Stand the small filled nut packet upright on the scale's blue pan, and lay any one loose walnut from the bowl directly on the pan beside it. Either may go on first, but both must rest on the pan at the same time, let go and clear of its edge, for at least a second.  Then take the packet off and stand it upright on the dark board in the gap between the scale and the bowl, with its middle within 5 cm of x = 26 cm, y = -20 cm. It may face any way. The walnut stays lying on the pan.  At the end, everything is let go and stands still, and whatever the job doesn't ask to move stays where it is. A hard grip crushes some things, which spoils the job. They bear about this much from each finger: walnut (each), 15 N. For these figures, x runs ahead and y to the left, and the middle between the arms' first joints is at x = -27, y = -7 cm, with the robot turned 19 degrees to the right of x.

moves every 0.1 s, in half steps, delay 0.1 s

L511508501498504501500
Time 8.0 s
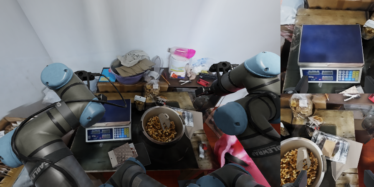C545 R584620362494587548600502509087 L443623351498589546600499507088

L520514502496508501500
L548534505493520504500
L568548508490530508500
L597566511486540509500
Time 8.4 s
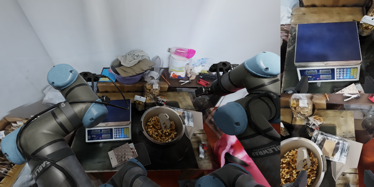C545 R584620362494587548600502509087 L448627351499590543600501499088

L606572513484544510500
L614578512482546510500
L612578513482548510500
L612578513482548510500
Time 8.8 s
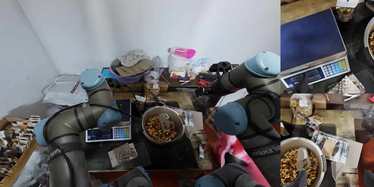C545 R584620362494587548600502509087 L467640353504594533596506472088

L612578513484548510500
L611578511484546510500
L611578511482546510500
L611578511483546512500
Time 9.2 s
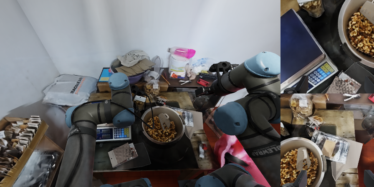C545 R584620362494587548600502509087 L488654355507597521583507444088

L612576513483548512500
L612576513484548510500
L613576515484548510500
L601568512486542509500
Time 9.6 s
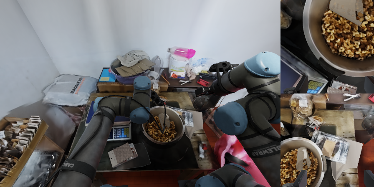C545 R584620362494587548600502509087 L508668357504600509562504421088

L591560511486538509500
L562542508489526506500
L544530506493518504500
L518512502499508503500
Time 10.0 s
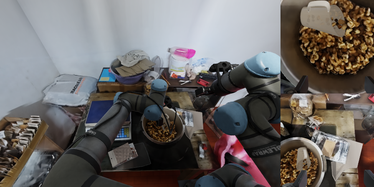C545 R584620362494587548600502509087 L523678359501600500543500410088

L509504501
hold
hold
hold
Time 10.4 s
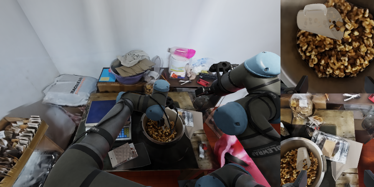C545 R584620362494587548600502509087 L524679359500600500541500409088

L501510502500500500460
L501522502500500500460
L500552506500502500460
L499574511500502500460
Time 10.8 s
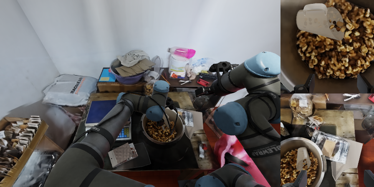C545 R584620362494587548600502509087 L524682360500600500541500409062

L499578511500502500470
L499566509500500500478
L499554503500500500494
L499552503
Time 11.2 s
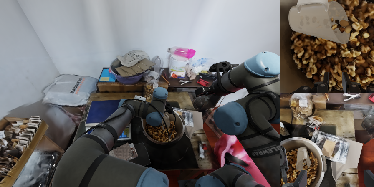C545 R584620362494587548600502509087 L525694361500600500540501408023

L498544501
L498538501
L498520501
L498510501
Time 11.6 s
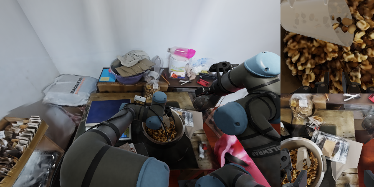C545 R584620362494587548600502509087 L525702361500600500540501408023

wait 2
L498506501
L498510501
L500512500
L500512500
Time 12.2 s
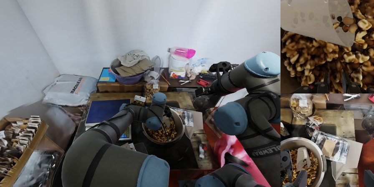C545 R584620362494587548600502509087 L524703361500600500540500408023

L500514500
L500514500
L500512500
L500512500
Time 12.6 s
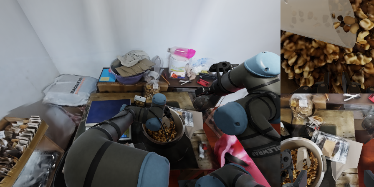C545 R584620362494587548600502509087 L524705361500600500540500408023

L499508498
L500504500
L500500500498500501492
L500500500498500501492
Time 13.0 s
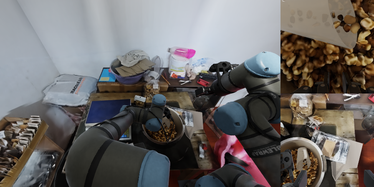C545 R584620362494587548600502509087 L524706361500600500540500408023

L500500500500500500493
hold
hold
hold
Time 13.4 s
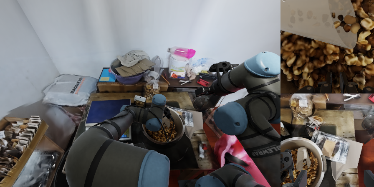C545 R584620362494587548600502509087 L524706361500600500540500408016

L500498500
L500494500
L500490500
L500488500
L501484502
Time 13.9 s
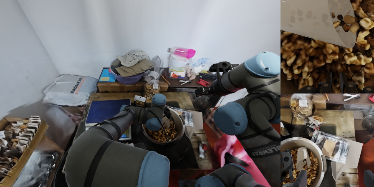C545 R584620362494587548600502509087 L524705361500600500540500408016

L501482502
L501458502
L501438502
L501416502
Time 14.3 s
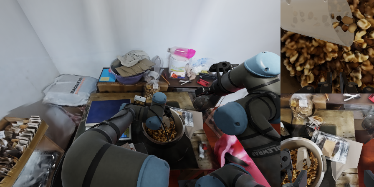C545 R584620362494587548600502509087 L524701361500600500540500408016

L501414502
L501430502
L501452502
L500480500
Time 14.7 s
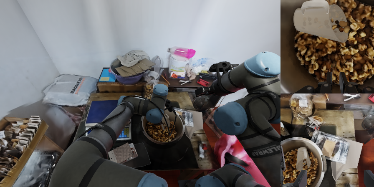C545 R584620362494587548600502509087 L524687361500600500540500408015

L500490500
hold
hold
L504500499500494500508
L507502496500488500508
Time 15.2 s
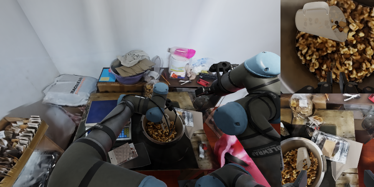C545 R584620362494587548600502509087 L524686361500600500540500408016

L514506485500470500508
L520510478500458500500
L526512470500444500500
L530512469500442500500
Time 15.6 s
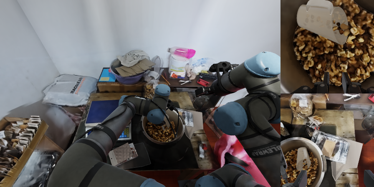C545 R584620362494587548600502509087 L527687358500600500558500418024

L531512466500438500500
L531514466500438500500
L529514467500436500500
L528514469500438500500
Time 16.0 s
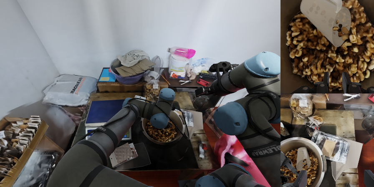C545 R584620362494587548600502509087 L532689353499600500584500446024

L525514473500438500500
L523514475500440500500
L518516479500450500500
L515516482500460500500
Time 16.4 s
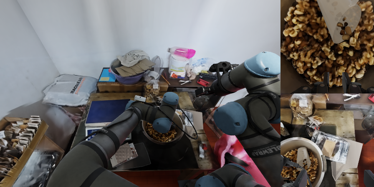C545 R584620362494587548600502509087 L537691348499600500598500482024

L514528485500480500500
L514540485500492500500
L509546490
L504542494
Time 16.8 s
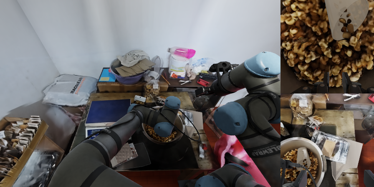C545 R584620362494587548600502509087 L539696345500600500600500495024

L502526499
L501512497
hold
hold
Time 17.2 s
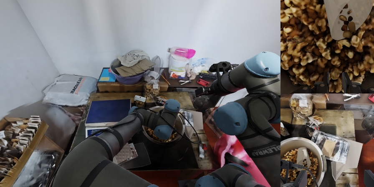C545 R584620362494587548600502509087 L539701345500600500600500495024

hold
L500506500
L500510500
L500512500
L500512500
L500512500
L500514500
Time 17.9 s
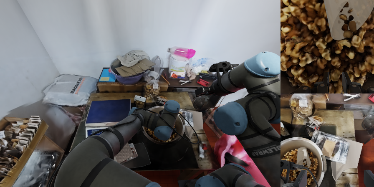C545 R584620362494587548600502509087 L539702345500600500600500495024

L500514500
L500512500
L500508500
hold
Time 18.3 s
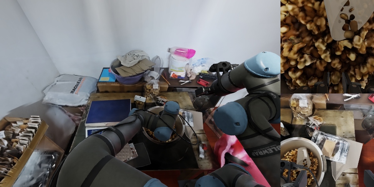C545 R584620362494587548600502509087 L539704345500600500600500495024

L500502500500500500491
L500500500500500500491
L500500500500500500491
hold
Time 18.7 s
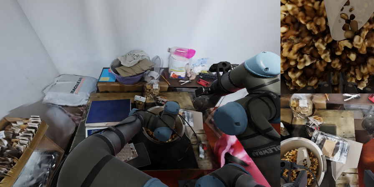C545 R584620362494587548600502509087 L539705345500600500600500495015

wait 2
L500498500
L500496500
L500492500
L501490502
L501488502
L501490502
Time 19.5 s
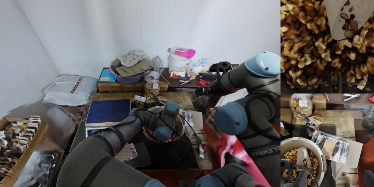C545 R584620362494587548600502509087 L539704345499600499600501495015

L501492502
L501496502
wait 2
L500486500
L500474500
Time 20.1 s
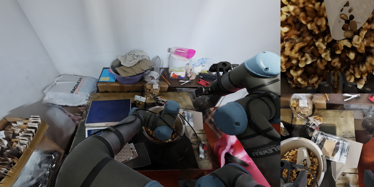C545 R584620362494587548600502509087 L539703345499600500600501495015

L498442501
L498418501
L476408510
L455416517
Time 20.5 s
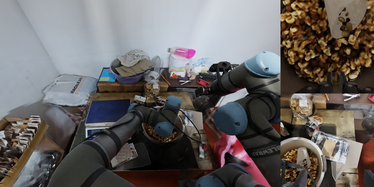C545 R584620362494587548600502509087 L539692345499600500600500495015

L416442533
L393460540
L374478547
L374482545
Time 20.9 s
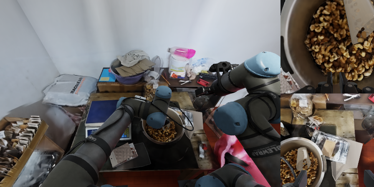C545 R584620362494587548600502509087 L524681351500600500600500495015

R492506507497496499500 L374488545
R482514515497492497500 L374492545
R457532536494480494500 L374498545500498500500
R437546551491472492500 L373502548
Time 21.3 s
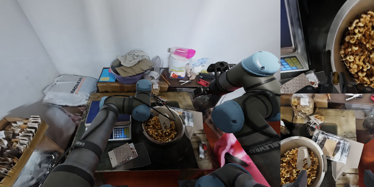C545 R582621364494588547599501512087 L501679359500600500600500495015

R417564566485464488500 L373502548
R409570573483460489500 L373502548
R404572577483456487500 L373502548
R404572579483456487500 L373502548
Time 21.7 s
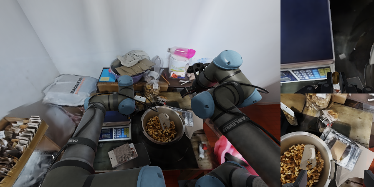C545 R567632375490592537594496534087 L478679368500600500600500496015

R404570577485458486500 L373502548500498500500
R406570576485458486500 L374502547
R404572577485456488500 L373502548
R404572577483456487500 L373502548
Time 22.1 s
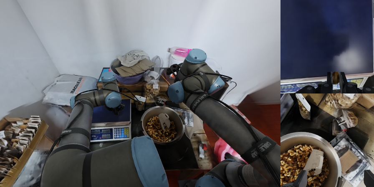C545 R550645389490596525581493559087 L455679376500600500600500497015

R404572577483458487500 L373504548
R406572576483458487500 L373504548500498500500
R406574576483456487500 L391516541
R406574576483456487500 L408526533
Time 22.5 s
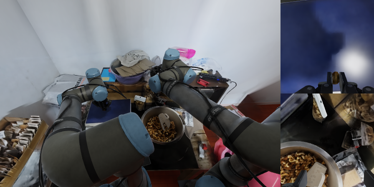C545 R533658403493599512561495579087 L433680385500600500600500497015

R412566570485460488500 L449548517
R423560564486464490500 L473556509
R446542546491476492500 L496552501
R463530529494484494500 L498536501
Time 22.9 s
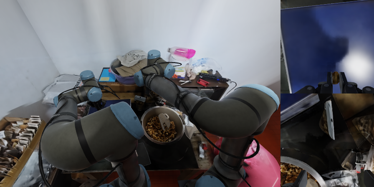C545 R518669416498600502540499592087 L424687388500600500600500497015

R485514511497494497500 L499524498
R491508505 L499522498
L499516498
L499508498
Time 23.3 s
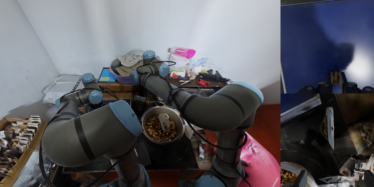C545 R514672419500600500536500593087 L424691388500600500600500497015

L499504498
hold
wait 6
R493506504498498501467 L500500500500500500536
R484512508496498501467 L500498500500500500536
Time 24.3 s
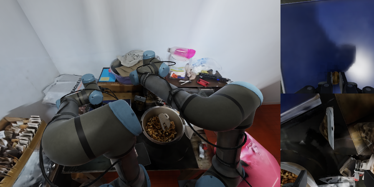C545 R514672419500600499536500593087 L423692388500600500600500498015

R460528518491498503468 L500498500500500500534
R443540524487498505482 L500498500500500500521
R434552524484498508500 L500488500500500500509
R439556521482496508500 L500476500
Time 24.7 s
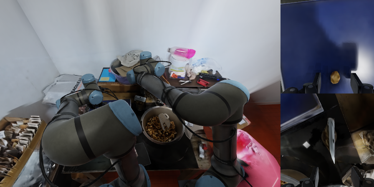C545 R507678422498600493534507594055 L423692388500600500600500498050

R456558513489498504500 L497446499
R472556510 L496424499
R487556500 L474408486
R492558496 L456408471
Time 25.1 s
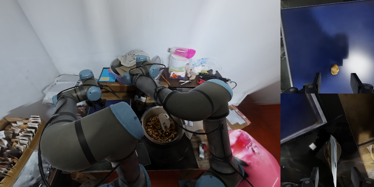C545 R499688424496599487533514593055 L423683388500600500600500497050

R497550492 L431420454
R498540494 L424430450
R501520496 L418440445
R499510498 L418438445
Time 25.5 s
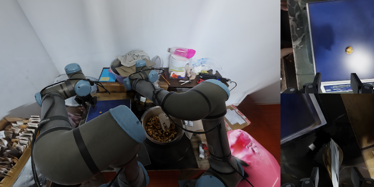C545 R498696423496599487533514593055 L411669380500600500600500498050

R500500500 L425444447
L429448452
L452462465
L467472477
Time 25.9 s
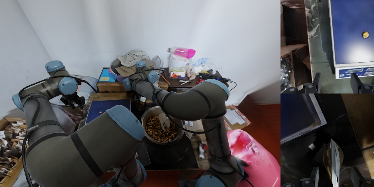C545 R498696423496599487533514593055 L398660371500600500600500498050

L489488491
L492494496
hold
hold
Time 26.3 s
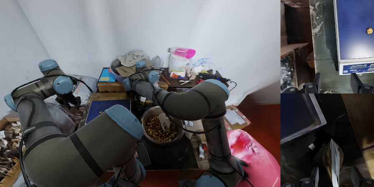C545 R498696423496599487533514593055 L395658369500600500600500498050

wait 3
R502500499500500500460
R500500500500500500460
R500500500500500500460
R500498500500500500460
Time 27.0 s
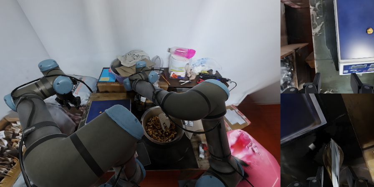C545 R498696423496599487533514593032 L395657369500600500600500498050

R500494500500500500475
R500490500500500500486
R500474500501500502491
R500460500501500502491
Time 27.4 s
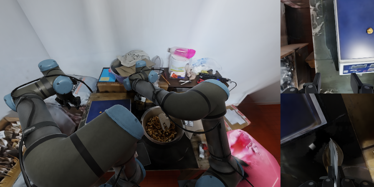C545 R498696423496599487533514593009 L394657369500600500600500498050

R500432500501500502491
R498414501
R498392501
R500382500
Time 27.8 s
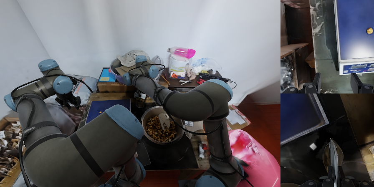C545 R498684423496599487533514593009 L394657369500600500600500498050

R500392500
R500408500
R500440500
R500458500
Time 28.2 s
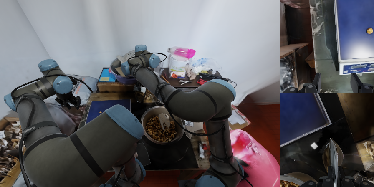C545 R498667423496599487533514593009 L394657369500600500600500498050

R500480500
R500488500
R499496498
hold
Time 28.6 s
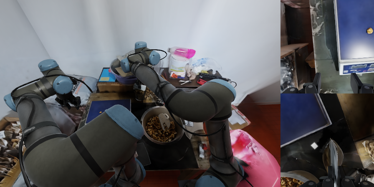C545 R498663423495599487533514593009 L394657369500600500600500498050

hold
R500496500
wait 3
R494488496
R487478492
R467464477
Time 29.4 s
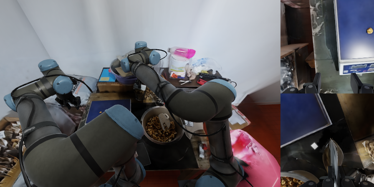C545 R498662423495599487533514593009 L394657369500600500600500498050

R453456467
R447466461500518500491
R450478466500538500491
R450494466499554498491
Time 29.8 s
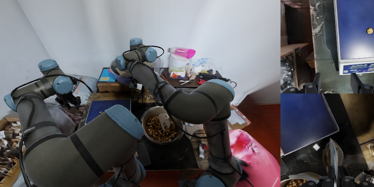C545 R490655418494599487539514591009 L394657369500600500600500498050

R448496465499556498491
R442498460500558500491
R442498459500558500491
R439500457500558500491
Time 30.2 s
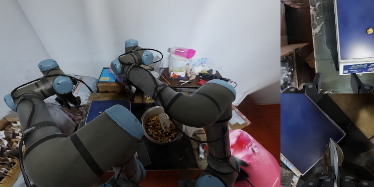C545 R480654411491599490568514572009 L394657369500600500600500498050

R439502457498558501491
R437502458500558500491
R439500457500558500491
R445504462500556500491
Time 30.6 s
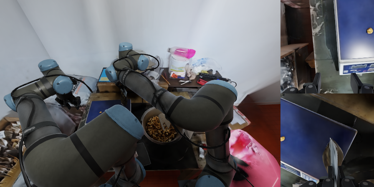C545 R469655404487599494590514542009 L394657369500600500600500498050

R450506466500556500491
R456514471500544500491
R459520472500532500491
R475536481500514500491
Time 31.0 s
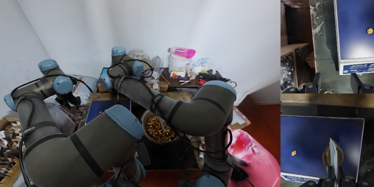C545 R460656398486599498598514512009 L394657369500600500600500498050

R486548490500506500491
R497544497
R499534498
R499526498
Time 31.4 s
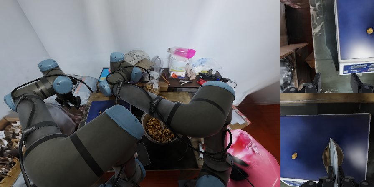C545 R458662396485599499599515507009 L394657369500600500600500498050

R500524500
R498516501
R500510500
R499506498
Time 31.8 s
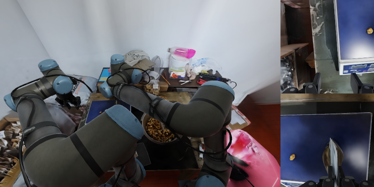C545 R458665396486599499599514507009 L394657369500600500600500498050

R500506500
R500504500
R500504500
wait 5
R500500500500500500540
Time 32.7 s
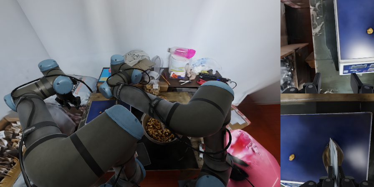C545 R458666396486599499599514507009 L394657369500600500600500498050

R500500500500500500540
R500500500500500500540
R500500500500500500531
R500500500500500500519
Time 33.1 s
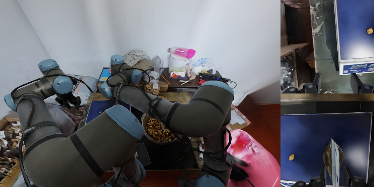C545 R458666396486599499599514507036 L394657369500600500600500498050

R500500500500500500507
hold
hold
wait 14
R500500500500500500460
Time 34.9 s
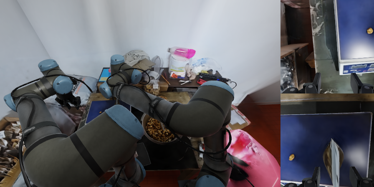C545 R458666396486599499599514507050 L394657369500600500600500498050

R500500500500500500460
R500500500500500500460
R500500500500500500465
R500494500500500500480
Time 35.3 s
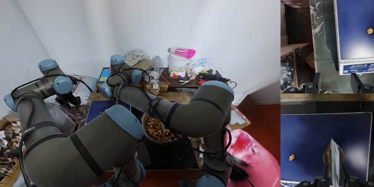C545 R458666396486599499599514507015 L394657369500600500600500498050

R500490500500500500490
R500470500500500500492
R500452500500500500492
R524444502500500500492
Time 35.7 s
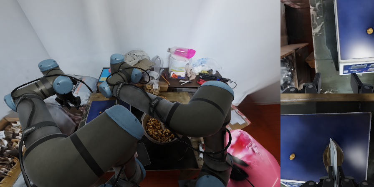C545 R458663396486599499599514507008 L394657369500600500600500498050

R546450504
R587470508
R609484509
R628494509
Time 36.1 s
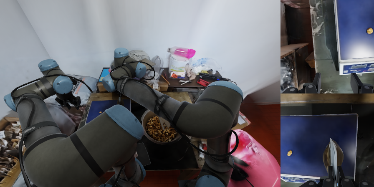C545 R468657396487599498599513507008 L394657369500600500600500498050

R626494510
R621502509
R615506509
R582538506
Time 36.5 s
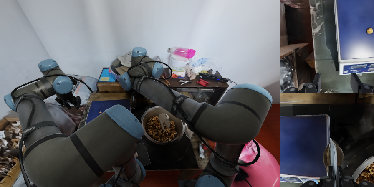C545 R491657398487599498599514507007 L394657369500600500600500498050

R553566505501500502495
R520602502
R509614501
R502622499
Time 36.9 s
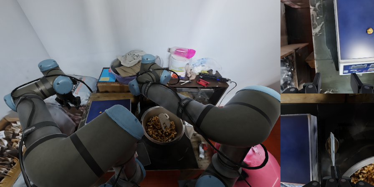C545 R500670399486599499599514507001 L394657369500600500600500498050

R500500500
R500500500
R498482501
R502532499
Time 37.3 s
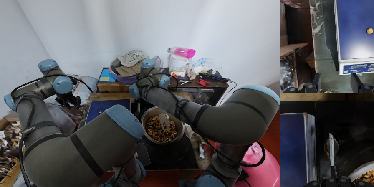C545 R500677399486599499599514507001 L394657369500600500600500498050

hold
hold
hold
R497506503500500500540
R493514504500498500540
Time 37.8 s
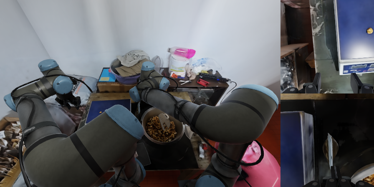C545 R500679399486599499599514507001 L394657369500600500600500498050

R490524508502498499540
R489526506502498499537
R491536503500500500526
R491542503500500500514
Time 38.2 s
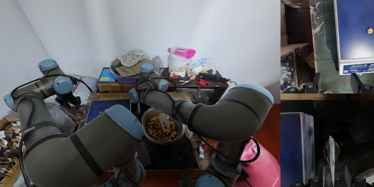C545 R498683400486599499599514508042 L394657369500600500600500498050

R490552501
R492558501
R493554498
R493546498
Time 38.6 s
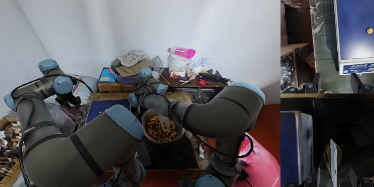C545 R497692400486599499599514508050 L394657369500600500600500498050

R496524499
R497512499
hold
hold
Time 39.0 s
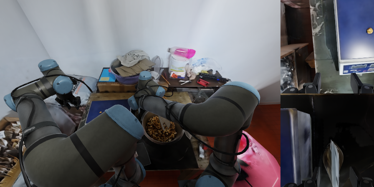C545 R496696400486599499599514508050 L394657369500600500600500498050

R500500500500500500460
R500500500500500500460
R500500500500500500460
R500500500500500500465
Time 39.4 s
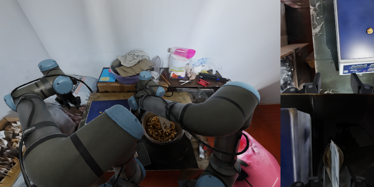C545 R496696400486599499599514508028 L394657369500600500600500498050

R500494500500500500479
R500488500500500500490
R502464499500500500492
R500440500500500500492
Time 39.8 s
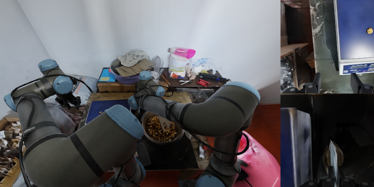C545 R496695400486599499599514508008 L394657369500600500600500498050

R512444498500502500492
R522464497
R524508496
R514536497
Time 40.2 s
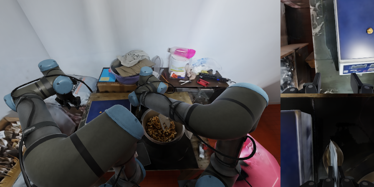C545 R498688399486599499599514507008 L394657369500600500600500498050

R506542500
R503530501
R503518501
R500518500
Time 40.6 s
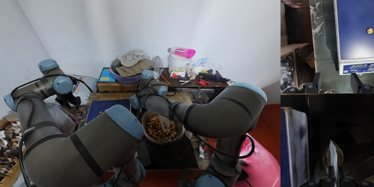C545 R499694399486599499599514507008 L394657369500600500600500498050

R500512500
R500506500
hold
hold
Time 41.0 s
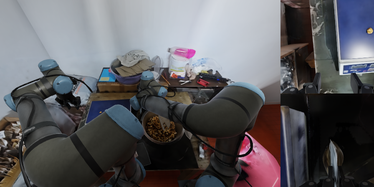C545 R499696399486599499599514507008 L394657369500600500600500498050

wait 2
R501498502500500500540
R501498502500500500540
R500498500500500500540
R500500500500500500529
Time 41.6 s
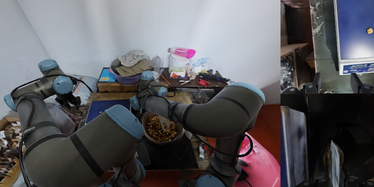C545 R499696399486599499599514507025 L394657369500600500600500498050

R502488499500500500517
R504476501500500500506
R508444499
R510420499
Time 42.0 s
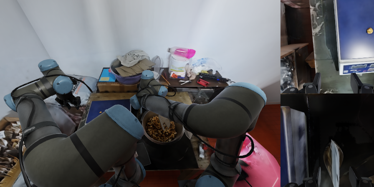C545 R500693399487599499599514507048 L394657369500600500600500498050

R507390477
R504380456
R497388442
R495406442
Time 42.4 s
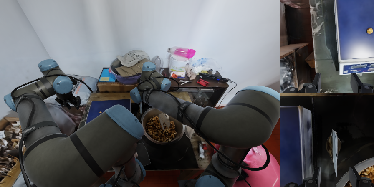C545 R501675394486599499599514507048 L394657369500600500600500498050

R494438458
R497456472
R499482490
R498490494
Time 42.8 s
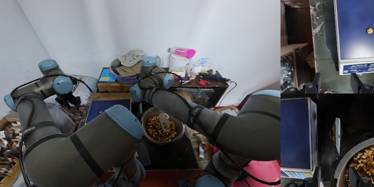C545 R501664387486599499599514507048 L394657369500600500600500498050

hold
hold
hold
hold
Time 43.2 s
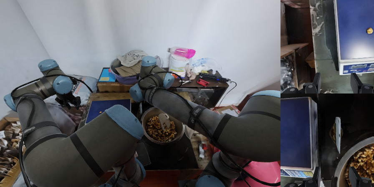C545 R500663387486599499599514507048 L394657369500600500600500498050

hold
hold
hold
hold
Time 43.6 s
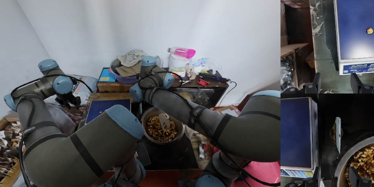C545 R500663387486599499599514507048 L394657369500600500600500498050

hold
hold
hold
hold
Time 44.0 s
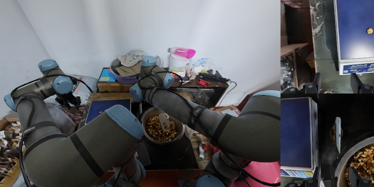C545 R500663387486599499599514507048 L394657369500600500600500498050

done
